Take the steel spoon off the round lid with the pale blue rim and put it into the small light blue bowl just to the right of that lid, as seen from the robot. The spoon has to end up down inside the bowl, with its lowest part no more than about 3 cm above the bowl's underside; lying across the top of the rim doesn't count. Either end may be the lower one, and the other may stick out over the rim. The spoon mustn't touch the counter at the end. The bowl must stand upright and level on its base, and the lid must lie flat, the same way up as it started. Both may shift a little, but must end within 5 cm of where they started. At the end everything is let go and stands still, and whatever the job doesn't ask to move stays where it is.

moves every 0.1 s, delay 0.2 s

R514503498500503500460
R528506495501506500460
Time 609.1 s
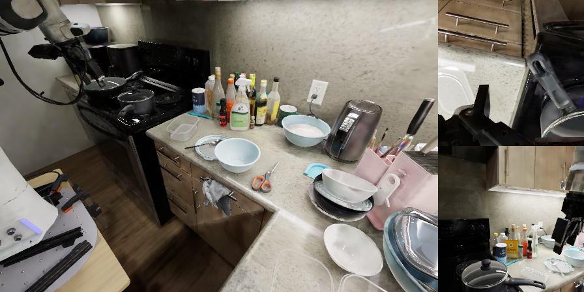C536 R377565442515597517412506547088e330478319

R542509493501509500460
R551511492501510500466
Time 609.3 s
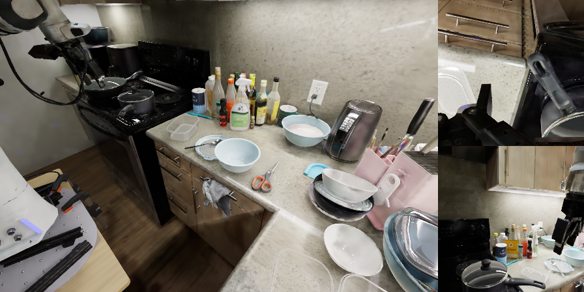C536 R379566442515597517413505549074e330478319

R553512492501511499476
R541510495501508499487
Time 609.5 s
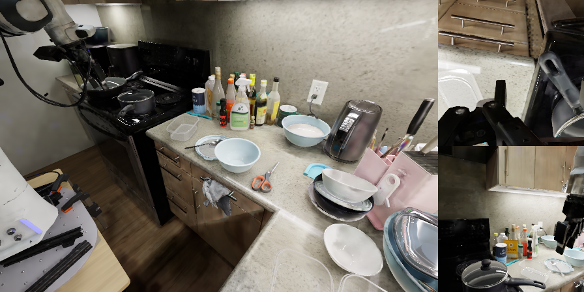C536 R385567440516597517416504553053e330477321

R541510495501508499500
R542510495501508499500
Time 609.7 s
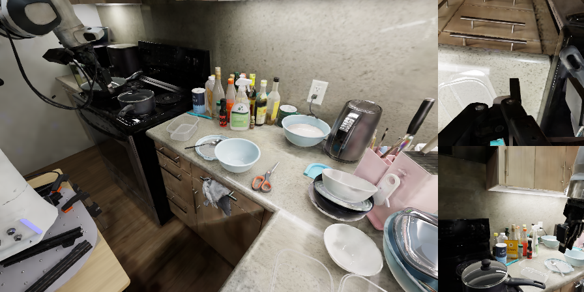C536 R392569439516597516418504558039e331476323

R548511493501509499500
R540509495501508499500
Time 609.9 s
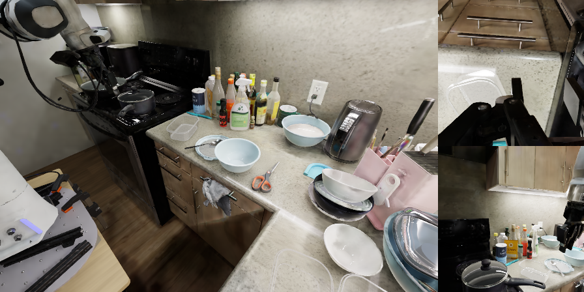C536 R397570438517597516420504560039e332476325

R541510495501508499500
R543511496501509499500
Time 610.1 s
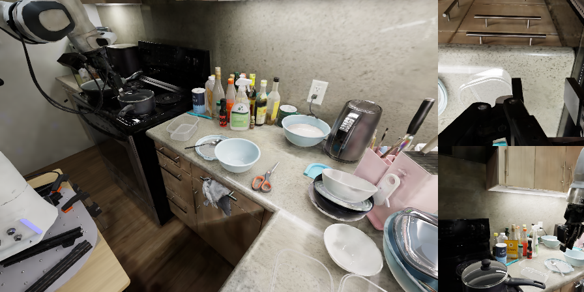C536 R403572437517597516423503564039e333475328

R549512495501510499500
R541509496501508499500
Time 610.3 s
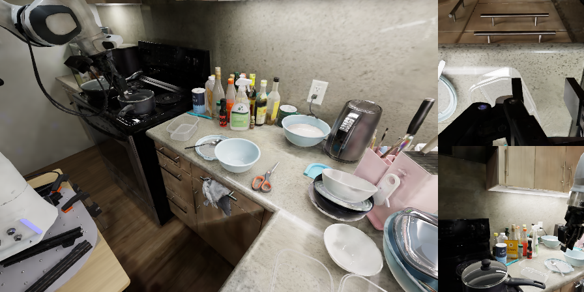C536 R408574436518597515426503567039e335474330

R542510497501509499500
R544511498501509499500
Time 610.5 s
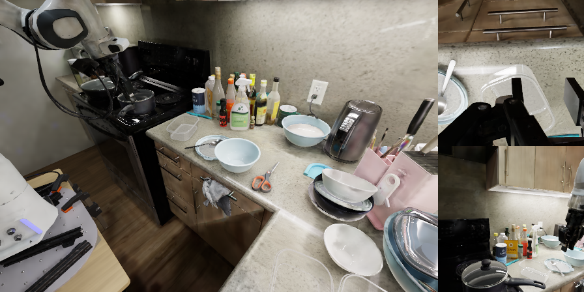C536 R414576434518597515429503570039e337474332

R549512497501510499500
R541510498500509499500
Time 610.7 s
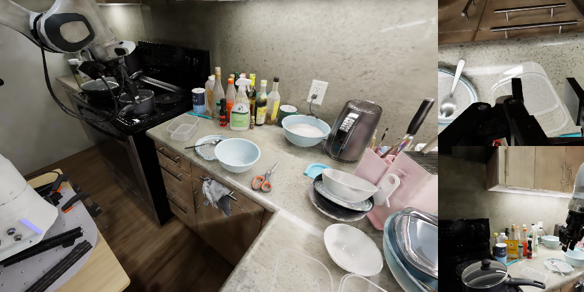C536 R419578433519597515431502573039e339473335

R543512498500509499500
R544513498501510499500
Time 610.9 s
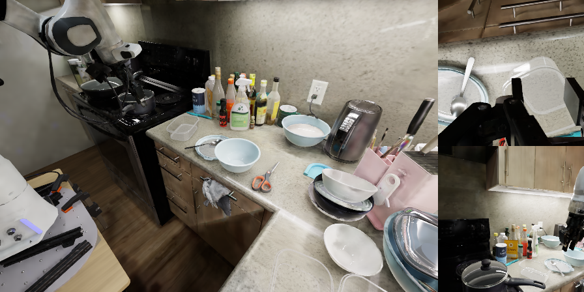C536 R425580432520597514435502576039e342473338

R549515497501510499500
R541512497501508500500
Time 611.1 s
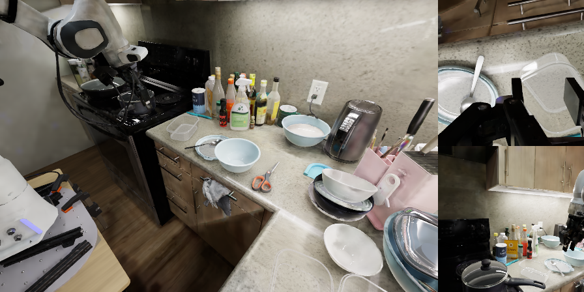C536 R430582432521597514438502578039e345472341

R542515497501509500500
R544516498501509499500
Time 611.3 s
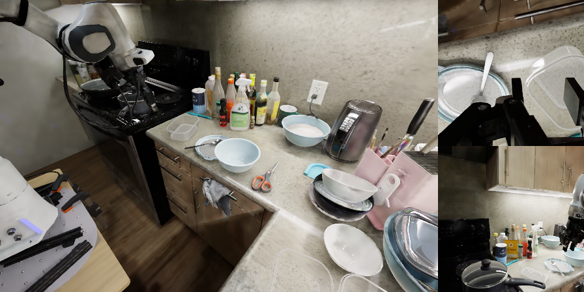C536 R436584430521597513441501581039e348472343

R547518497501510499500
R541515498500509499500
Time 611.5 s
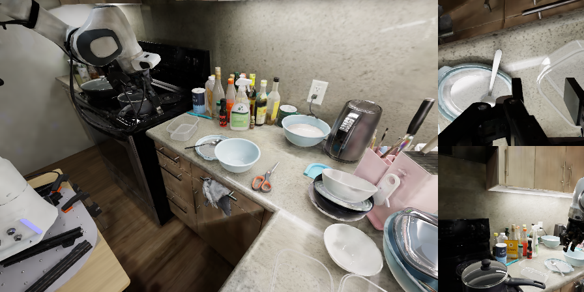C536 R441587430521597513445501583039e352472346

R537515499500508499500
R533513500500507499500
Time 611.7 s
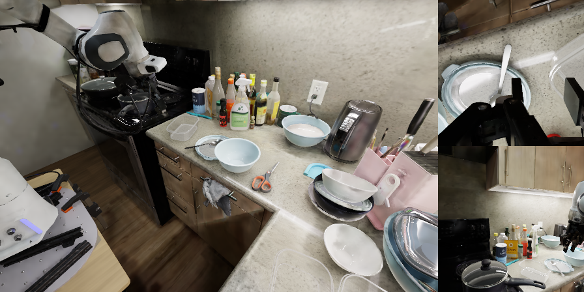C536 R446590429522597512449500586039e356473349

R530511500501506499500
R527510499501506499500
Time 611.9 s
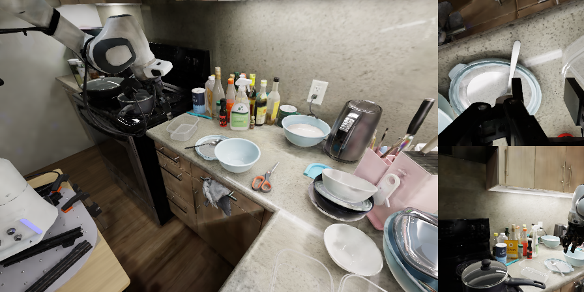C536 R450592428522597512451500587039e359473351

R524508499500505499500
R519505500500504499500
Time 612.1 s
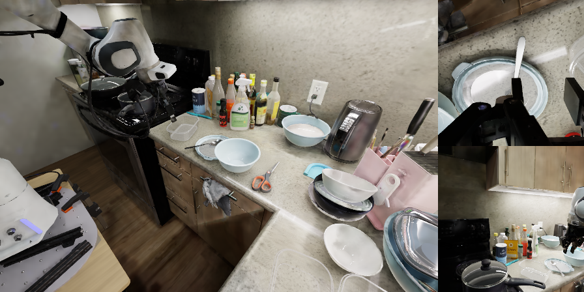C536 R453594428522597512454500589039e362474352

R517503501500503499500
R516502500501503498500
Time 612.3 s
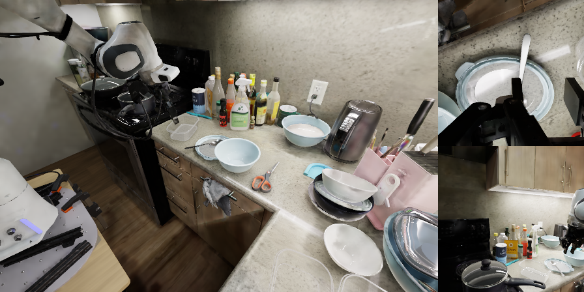C536 R455595428522597511455500589039e364474353

R517503499501503498500
R517504498500503498500
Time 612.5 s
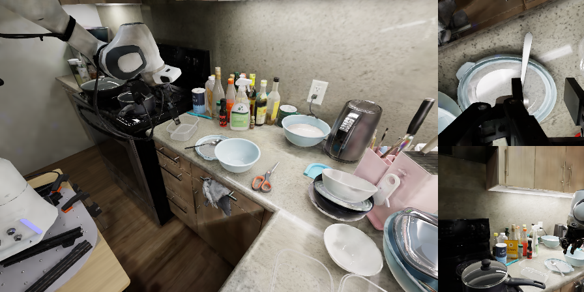C536 R456596428522597511456500590039e365475354

R517504498500503499500
R514502500
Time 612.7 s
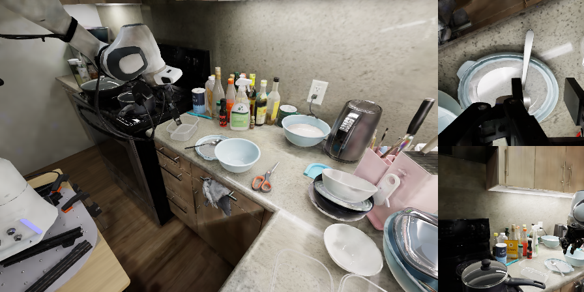C536 R457597428522597511457500590039e366475354

R512500500
R510499501
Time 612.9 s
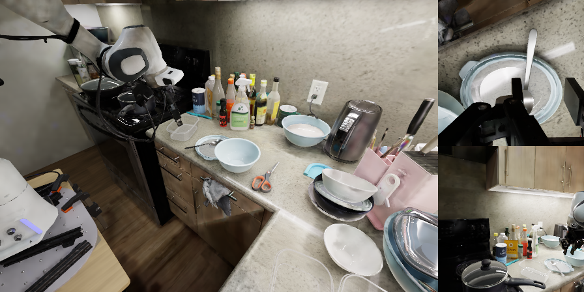C536 R458597427522597511458500591039e367475355

R509498501
R509498500
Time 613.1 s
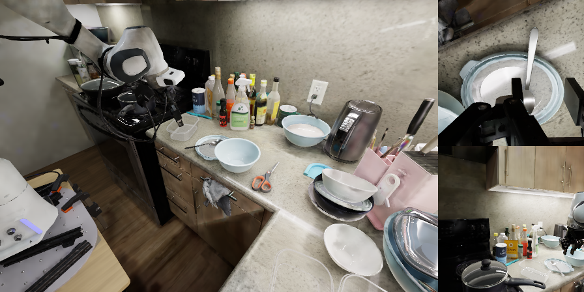C536 R458598427522597511458500591039e367475355

R508498500
R507498500
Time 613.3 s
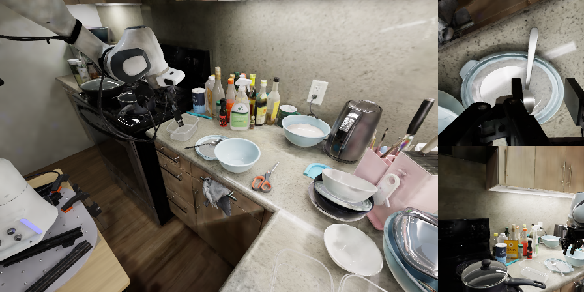C536 R459597428522597511458499591039e367475355

R505499500
R503500500
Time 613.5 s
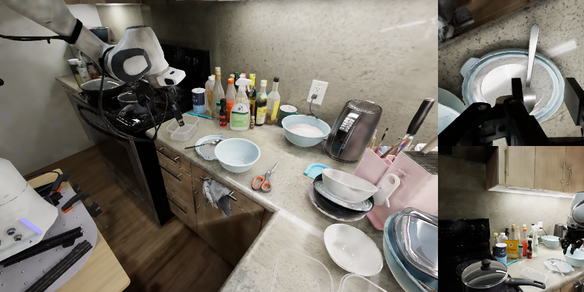C536 R460597428523597511459500591039e368475355

hold
hold
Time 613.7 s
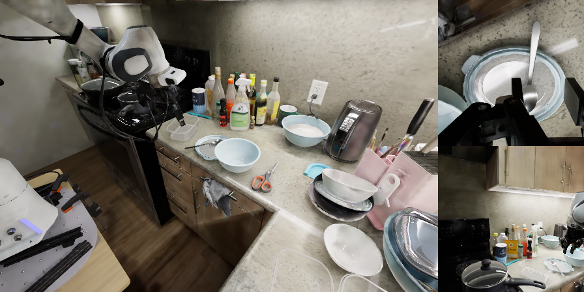C536 R461597428523597511459500591039e368476356

hold
hold
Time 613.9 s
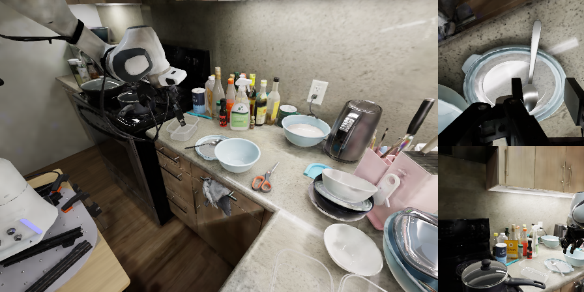C536 R461597428523597511459500591039e368476356

hold
R501513503
R503526506500501500500
R504540508
R504548510500502500500
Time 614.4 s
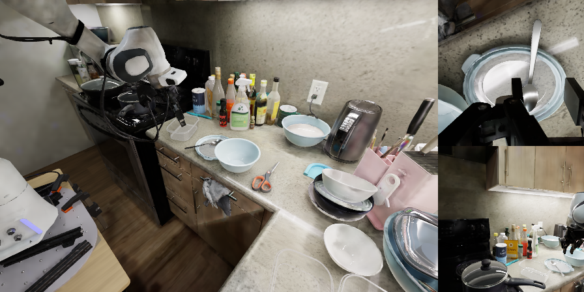C536 R461599428524597511459500591039e370476357

R504546510
R504546510
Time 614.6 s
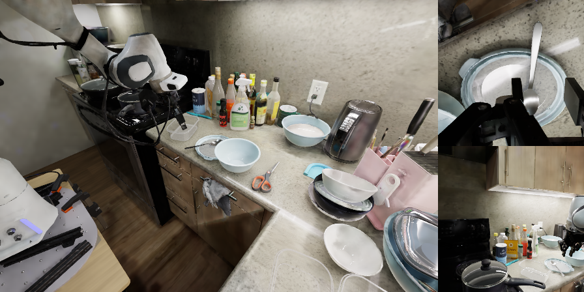C536 R461605429524597510460500592039e373478359

R504545511500502501500
R504540511
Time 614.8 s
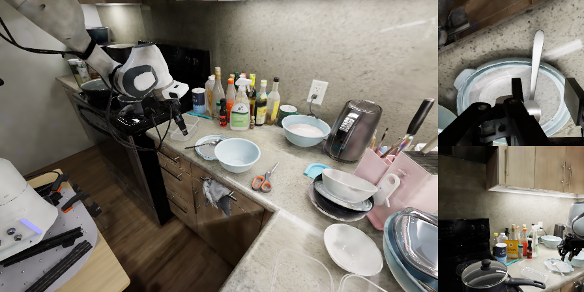C536 R462613430524597510460500592039e378480362

R503537510
R503532508
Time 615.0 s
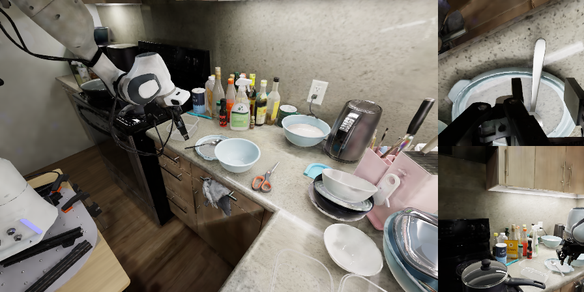C536 R462619430523597510461500592039e382483365

R503527507
R502521506
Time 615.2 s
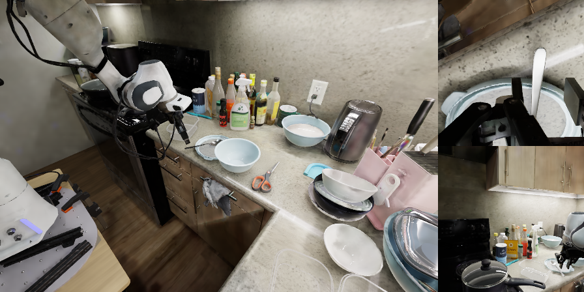C536 R463624431523597510462500592039e385485368

R502516505
R501513504
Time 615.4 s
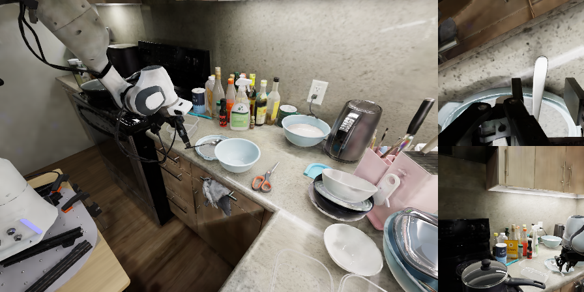C536 R463628432523597510462499592039e387487370

R500511504
R500510503
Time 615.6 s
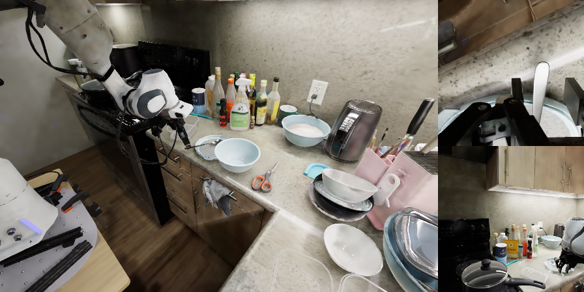C536 R463630432523597510462499592039e389489371

R500508503
R500508503
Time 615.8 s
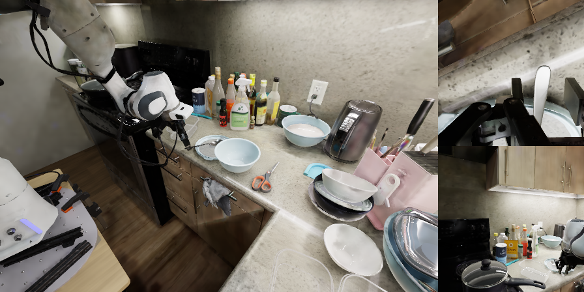C536 R463632432523597510462499592039e389489372

R500508503
R499506503
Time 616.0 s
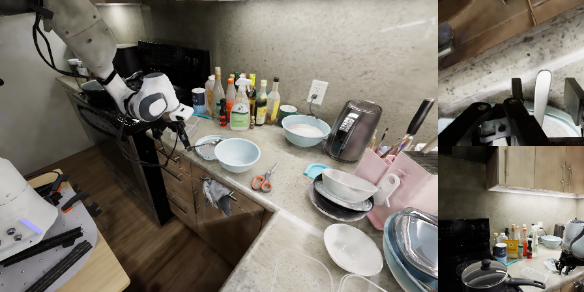C536 R463633432523597510462499592039e390490373

R499504503
R499502502
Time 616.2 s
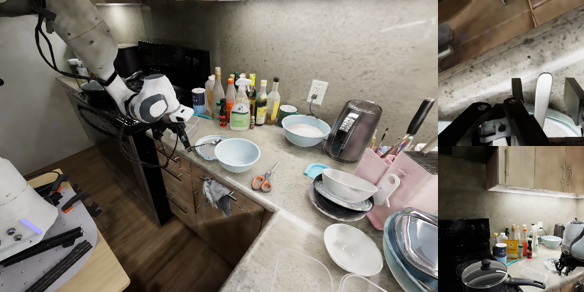C536 R463634432523597510462499592039e391491373

R500500502
R500499502
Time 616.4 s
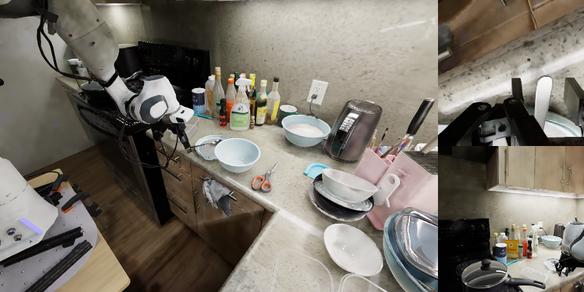C536 R463635432523597510462499592039e391491374

R499499502
hold
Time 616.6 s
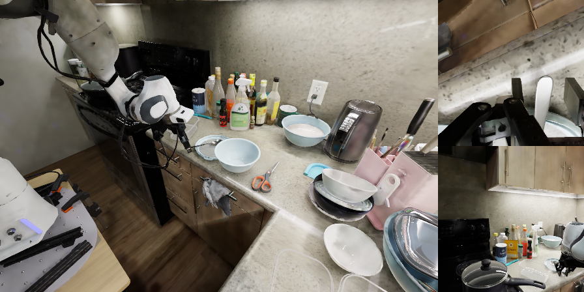C536 R464635432523597510462500592039e391491374

hold
hold
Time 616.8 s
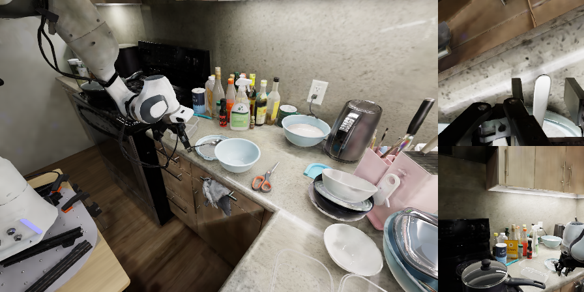C536 R463635433523597510462500592039e390491374

hold
hold
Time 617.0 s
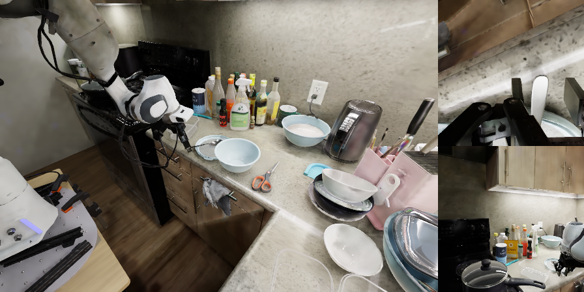C536 R463635433523597510462500592039e390491374

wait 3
R500500500500500500460
R500500500500500500460
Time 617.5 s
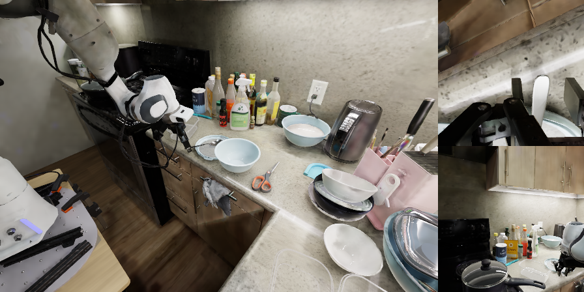C536 R463635433524597510462500592039e390491374

R500500500500500500464
R500500500500500500475
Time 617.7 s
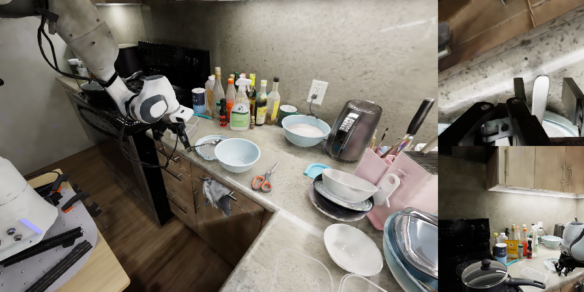C536 R463635433524597510462500592025e390491374

R500500500500500500485
R500500500500500500486
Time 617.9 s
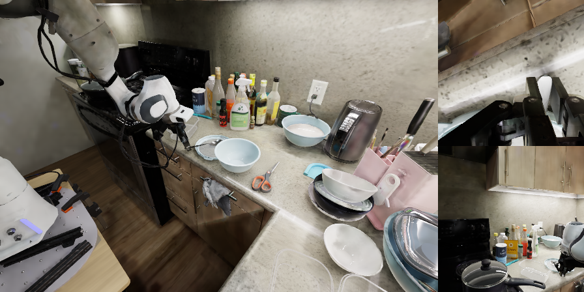C536 R463635433524597510462500592013e390491374

R500500500500500500486
R500500500500500500486
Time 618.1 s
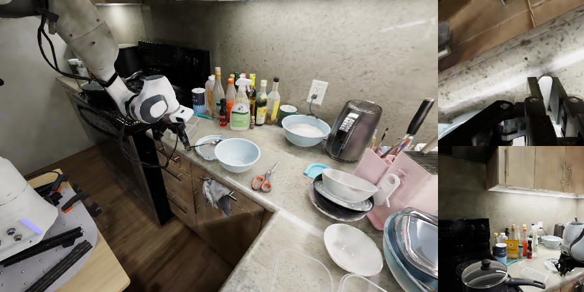C536 R463635433524597510462500592013e390491374

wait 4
R500492499
R500483499
R501467497
R502452495
R505439486
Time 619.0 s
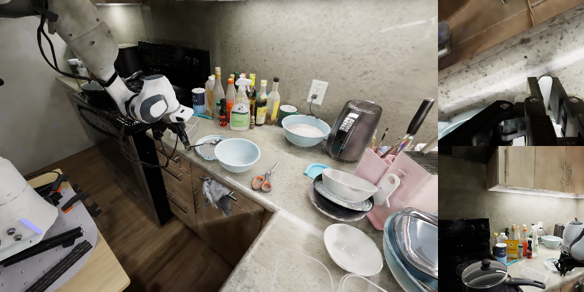C536 R464633433524596510462500592013e389490373

R506431478498499503490
R511434465497499506490
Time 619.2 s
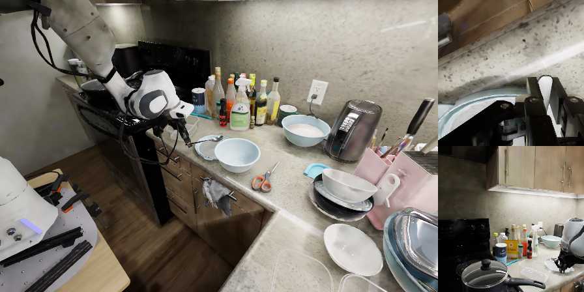C536 R466626434525596511463499593013e387487371

R515441456496498508490
R517456453496497509490
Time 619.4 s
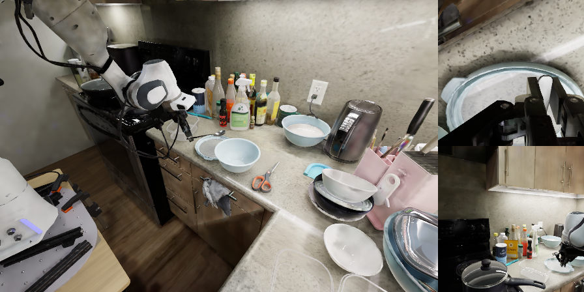C536 R469616430524597509464500593013e383484366

R519470455497497509490
R517480462497497509490
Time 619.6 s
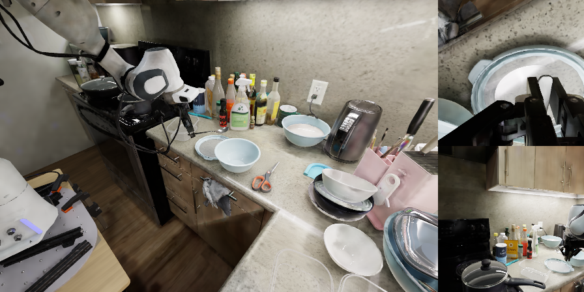C536 R472609423521597507465501594013e380481362

R517488465498497509490
R518491467498497509490
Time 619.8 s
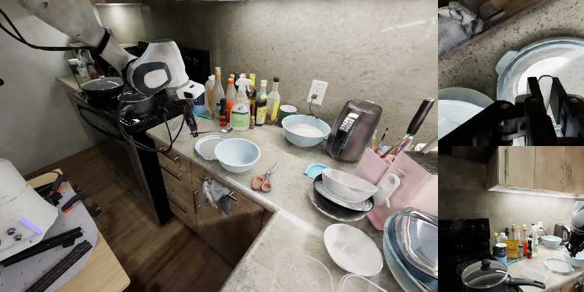C536 R476605415518598506465501594013e380480359

R518493468499497508490
R514496477499497506490
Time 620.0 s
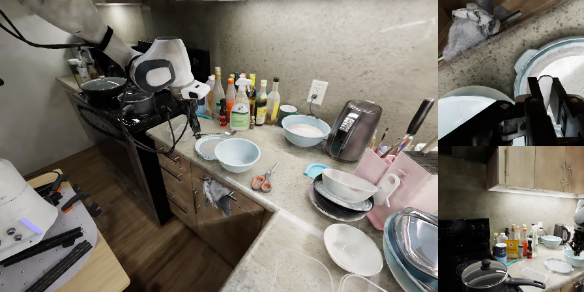C536 R479604410515599504465501594013e381480358

R513498481499497506490
R510500486500497506490
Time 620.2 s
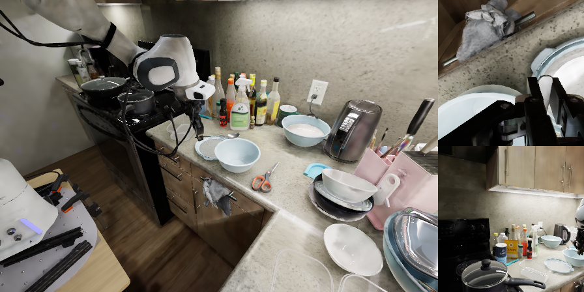C536 R482603405513599503465502594013e381480357

R510500487500497506490
R509500488500497506490
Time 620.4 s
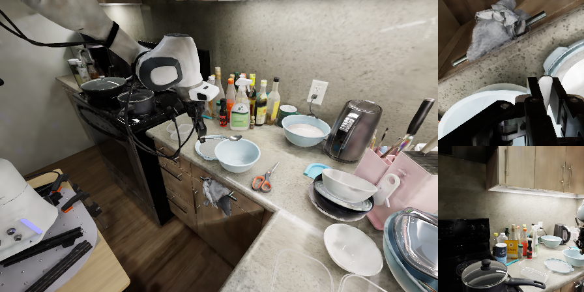C536 R484603402511599502465502593013e382480356

R508499489500497505490
R506499493501497505490
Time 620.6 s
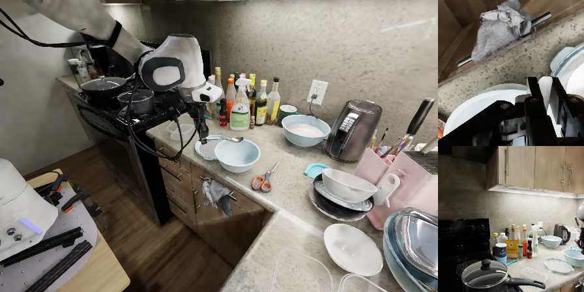C536 R485603400510599502464502593013e384481356

R504499494501497504490
R504499495501497504490
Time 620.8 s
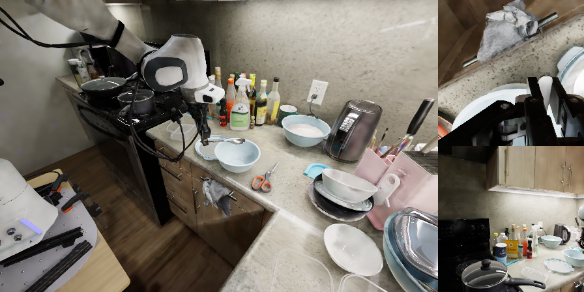C536 R486603398509600501464502593013e384481356

R504499494501497504490
R504498493501497505490
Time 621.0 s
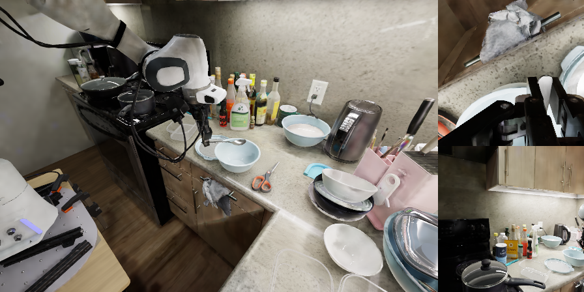C536 R487603398509600501464502593013e385482356

R503498495501498504490
R502498497501498504490
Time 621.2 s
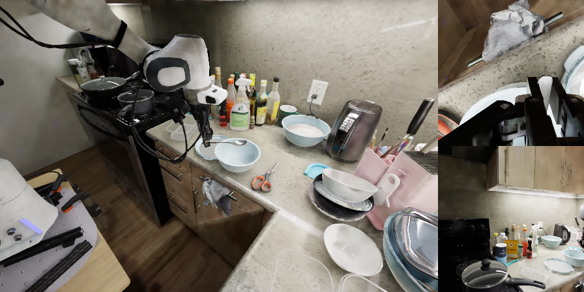C536 R488603396508600501464502593013e385482356

R500499500501497504490
R499499501501497504490
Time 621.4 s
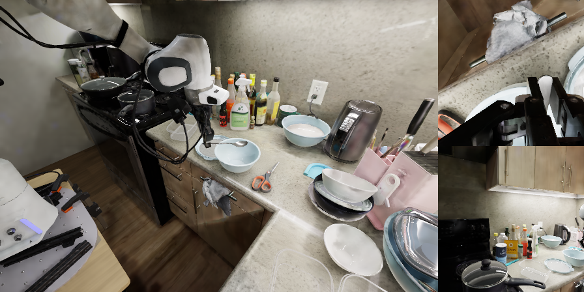C536 R489603396508600501464502593013e386482356

R499499501501497503490
R499499501502497503490
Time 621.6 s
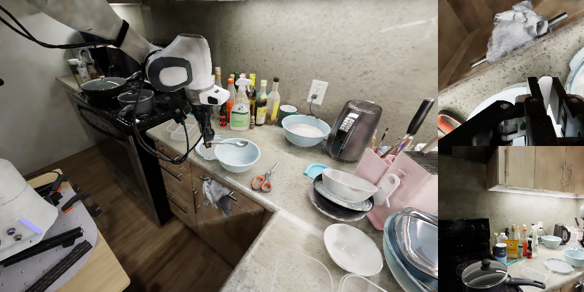C536 R489603395507600500464502593013e386482356

R499499501501498502490
hold
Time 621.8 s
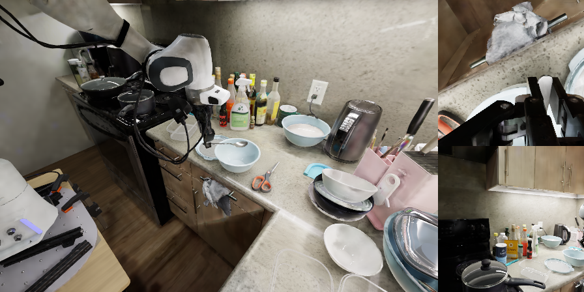C536 R488603396506600501463501593013e386482356

hold
R499500502
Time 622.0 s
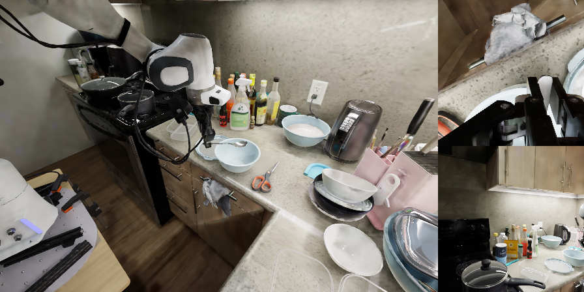C536 R489603395505600501462501593013e386482356

hold
hold
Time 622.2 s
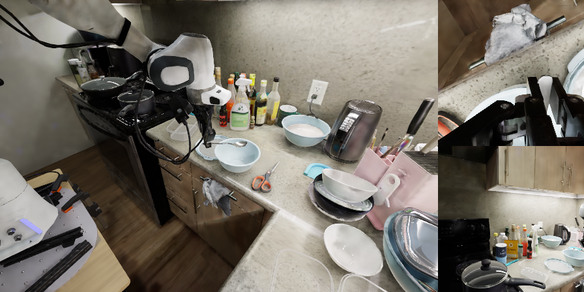C536 R488603396505600501462501592013e387482356

hold
hold
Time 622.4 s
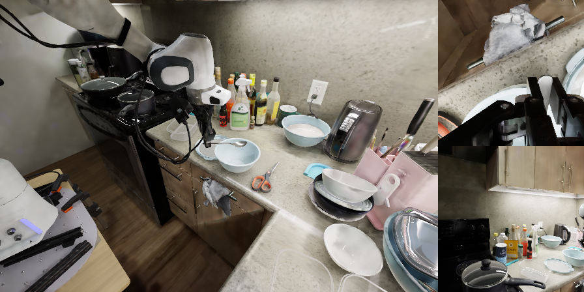C536 R488603396505600502462500592013e387482356

hold
R501504500499500504490
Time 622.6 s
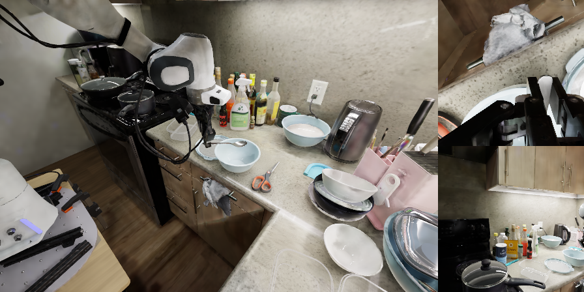C536 R488603396505600502462500592013e387482356

R503507501497500508490
R506513502495500513490
R509517504494500516490
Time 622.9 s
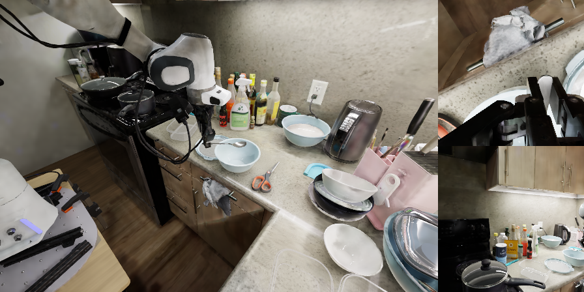C536 R488603395502600500462500592013e388483356

R511520504493500517490
R512520504493500516490
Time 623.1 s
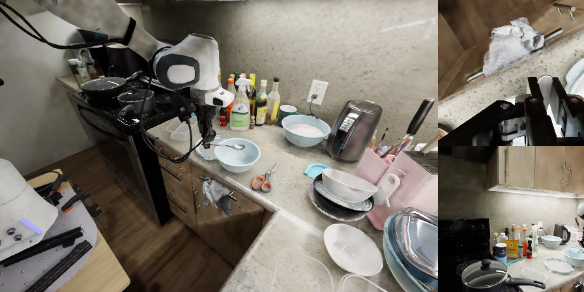C536 R487605395494600497462500592013e392485358

R512518504494500513490
R510512504496500509490
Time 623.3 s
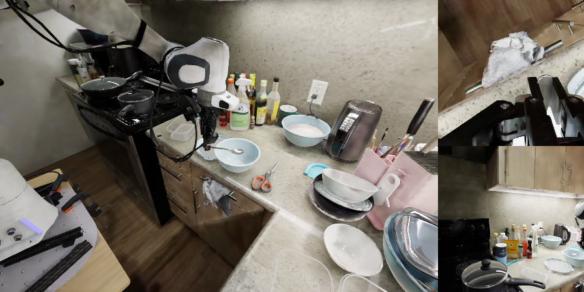C536 R488607396485599494462500593013e397489360

R509509503496500507490
R507508502496500507490
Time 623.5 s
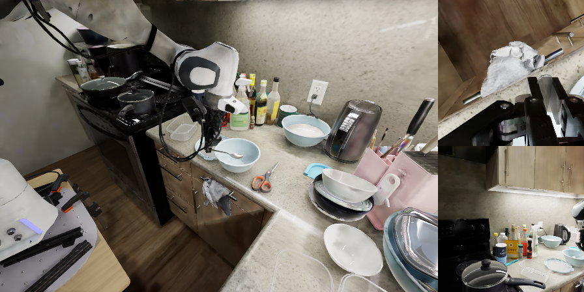C536 R489610396479597492462499593013e401493361

R505506501497500507490
R505507501497500505490
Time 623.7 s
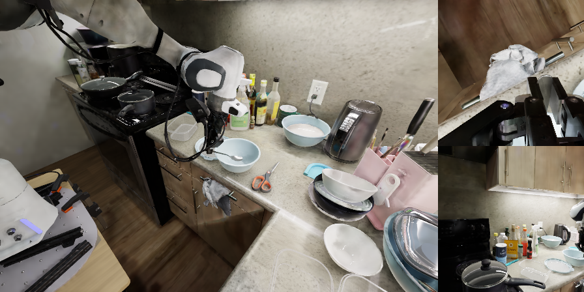C536 R489611396475596490462499593013e404496362

R505509501498500503490
R505507501
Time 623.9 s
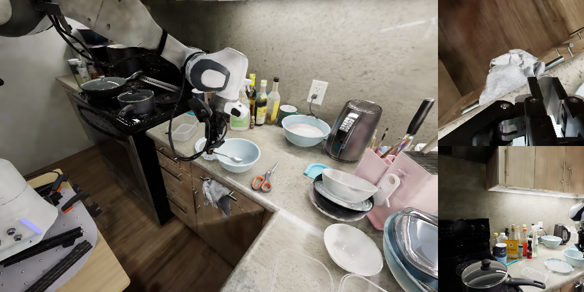C536 R489612396472595489462499593013e406498363

R504504501
R503501501
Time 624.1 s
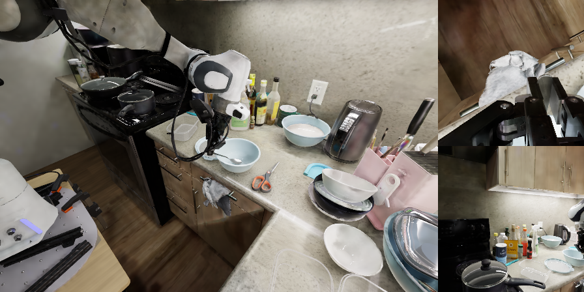C536 R489613396471595489462499593013e407499363

R502500500
hold
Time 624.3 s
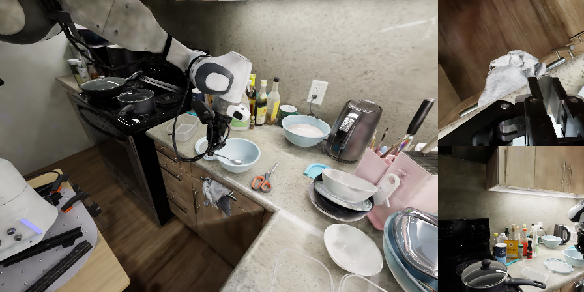C536 R490614396470595489462499593013e407500363

hold
hold
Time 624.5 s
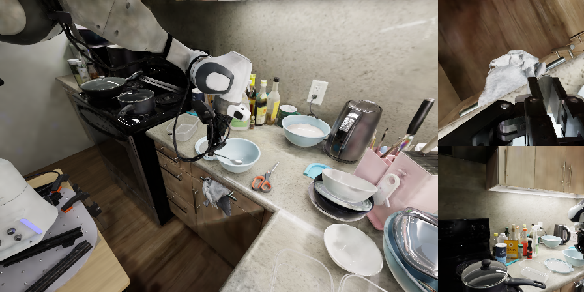C536 R490614397470595489462499593013e408500364

hold
R501500500499500499540
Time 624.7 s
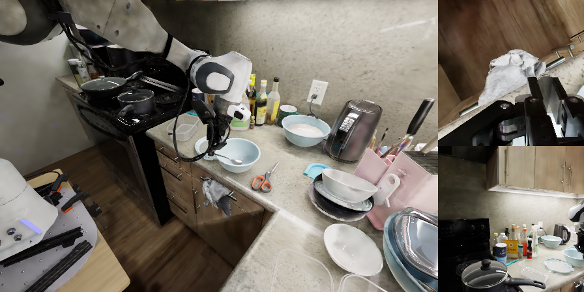C536 R490614397470595489462499593013e408500364

R500499499499500499540
R500499499499500499540
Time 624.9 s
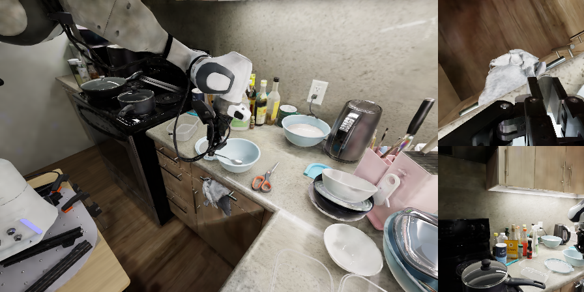C536 R490614397470595489462499593014e408500364

R500499499499500499540
R500491499499500499540
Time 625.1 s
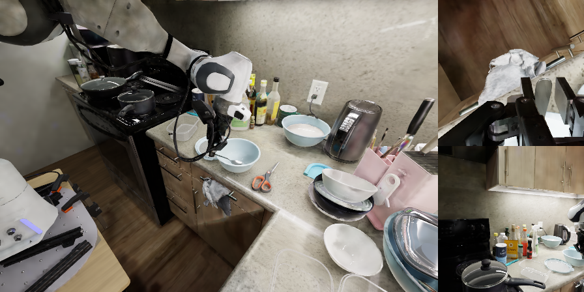C536 R490614397470595489462499593034e408500364

R499483499499500499540
R496468498499500500534
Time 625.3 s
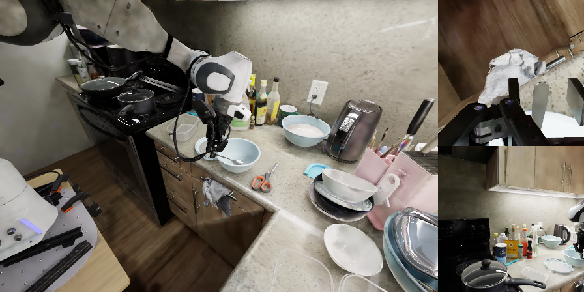C536 R490614397470595489462499593054e408500364

R493454496499500500524
R488446494499500499514
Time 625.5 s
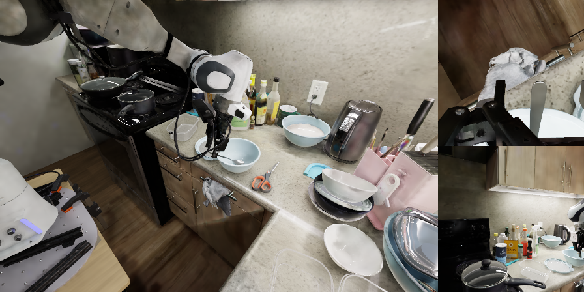C536 R491611397470595489462499592074e407500363

R484443492
R481450491
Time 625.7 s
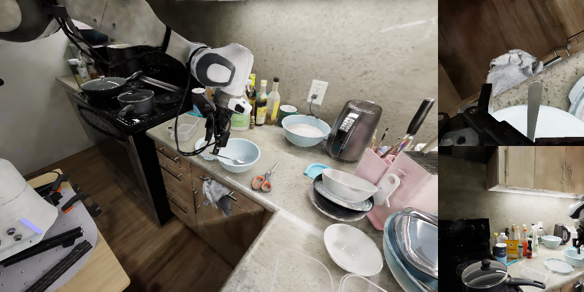C536 R490604397470595489462499592088e405498363

R479459490
R482476490
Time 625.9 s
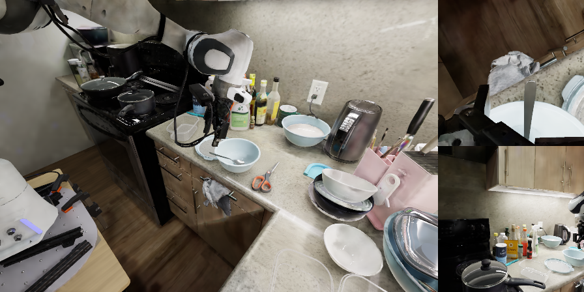C536 R489595397471595489462499592088e402494362

R485490491
R489498493
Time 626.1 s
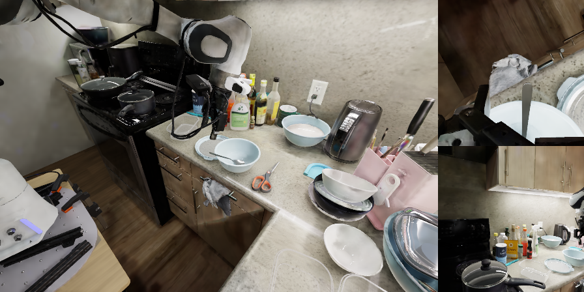C536 R487590396471595489462499592088e400492361

R491502493
R492501494
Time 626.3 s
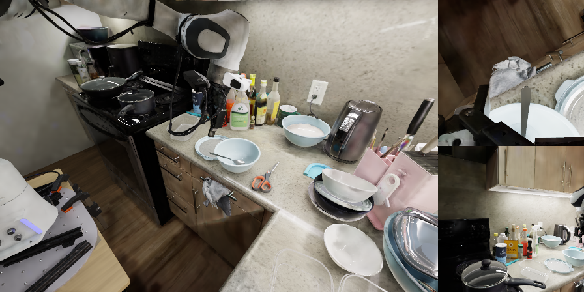C536 R486589396471595489462499592088e399491360

R494500495
R495499495
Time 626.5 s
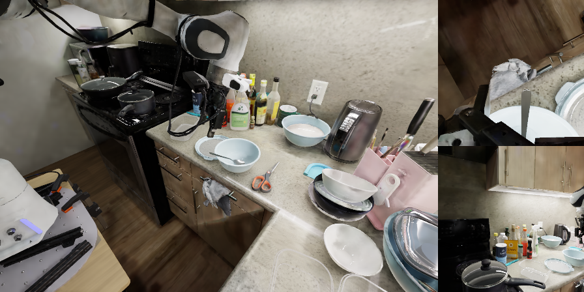C536 R486590395470595489462499592088e399491360

R497498497
R499499499
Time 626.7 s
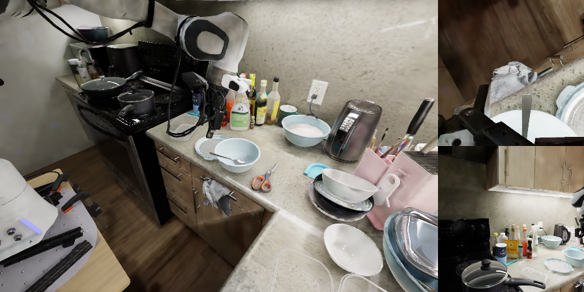C536 R485590394470595488462500592088e398490360

hold
R502501501
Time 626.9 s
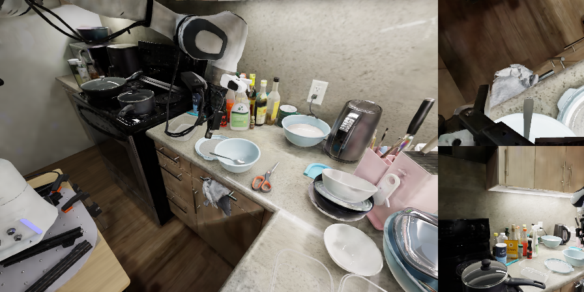C536 R484589394470595488462500592088e397490360

R502502501
R502502501
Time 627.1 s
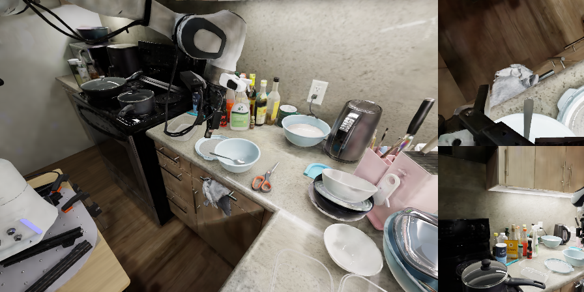C536 R484589394471595488462500592088e397489360

R502501501
hold
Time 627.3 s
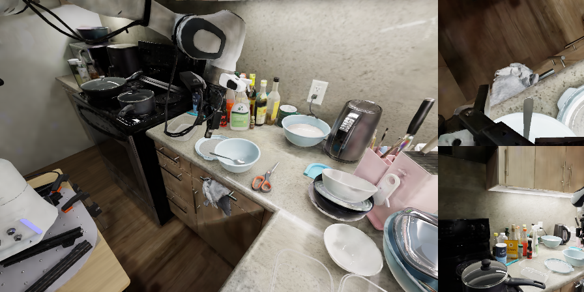C536 R484589394471595488462500592088e397489360

hold
hold
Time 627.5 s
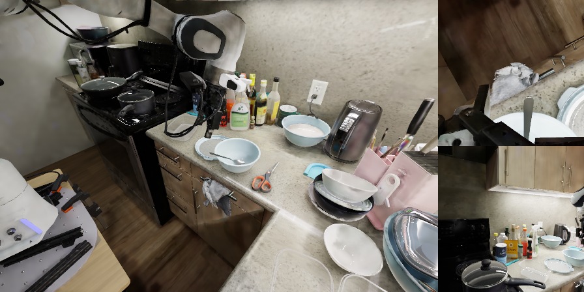C536 R484589394471595488462500592088e397489360

hold
hold
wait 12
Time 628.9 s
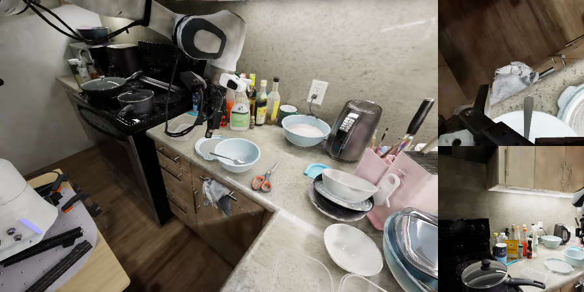C536 R485589394471595488462500592088e397490360

hold
hold
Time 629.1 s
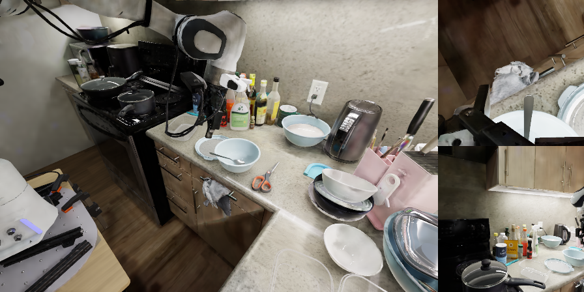C536 R485590394471595488462500592088e397490360

hold
hold
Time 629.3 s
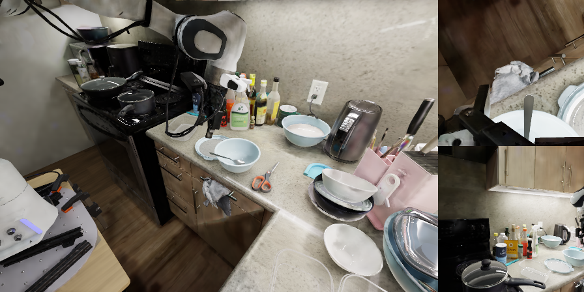C536 R485590394471595488462500592088e397490360

done
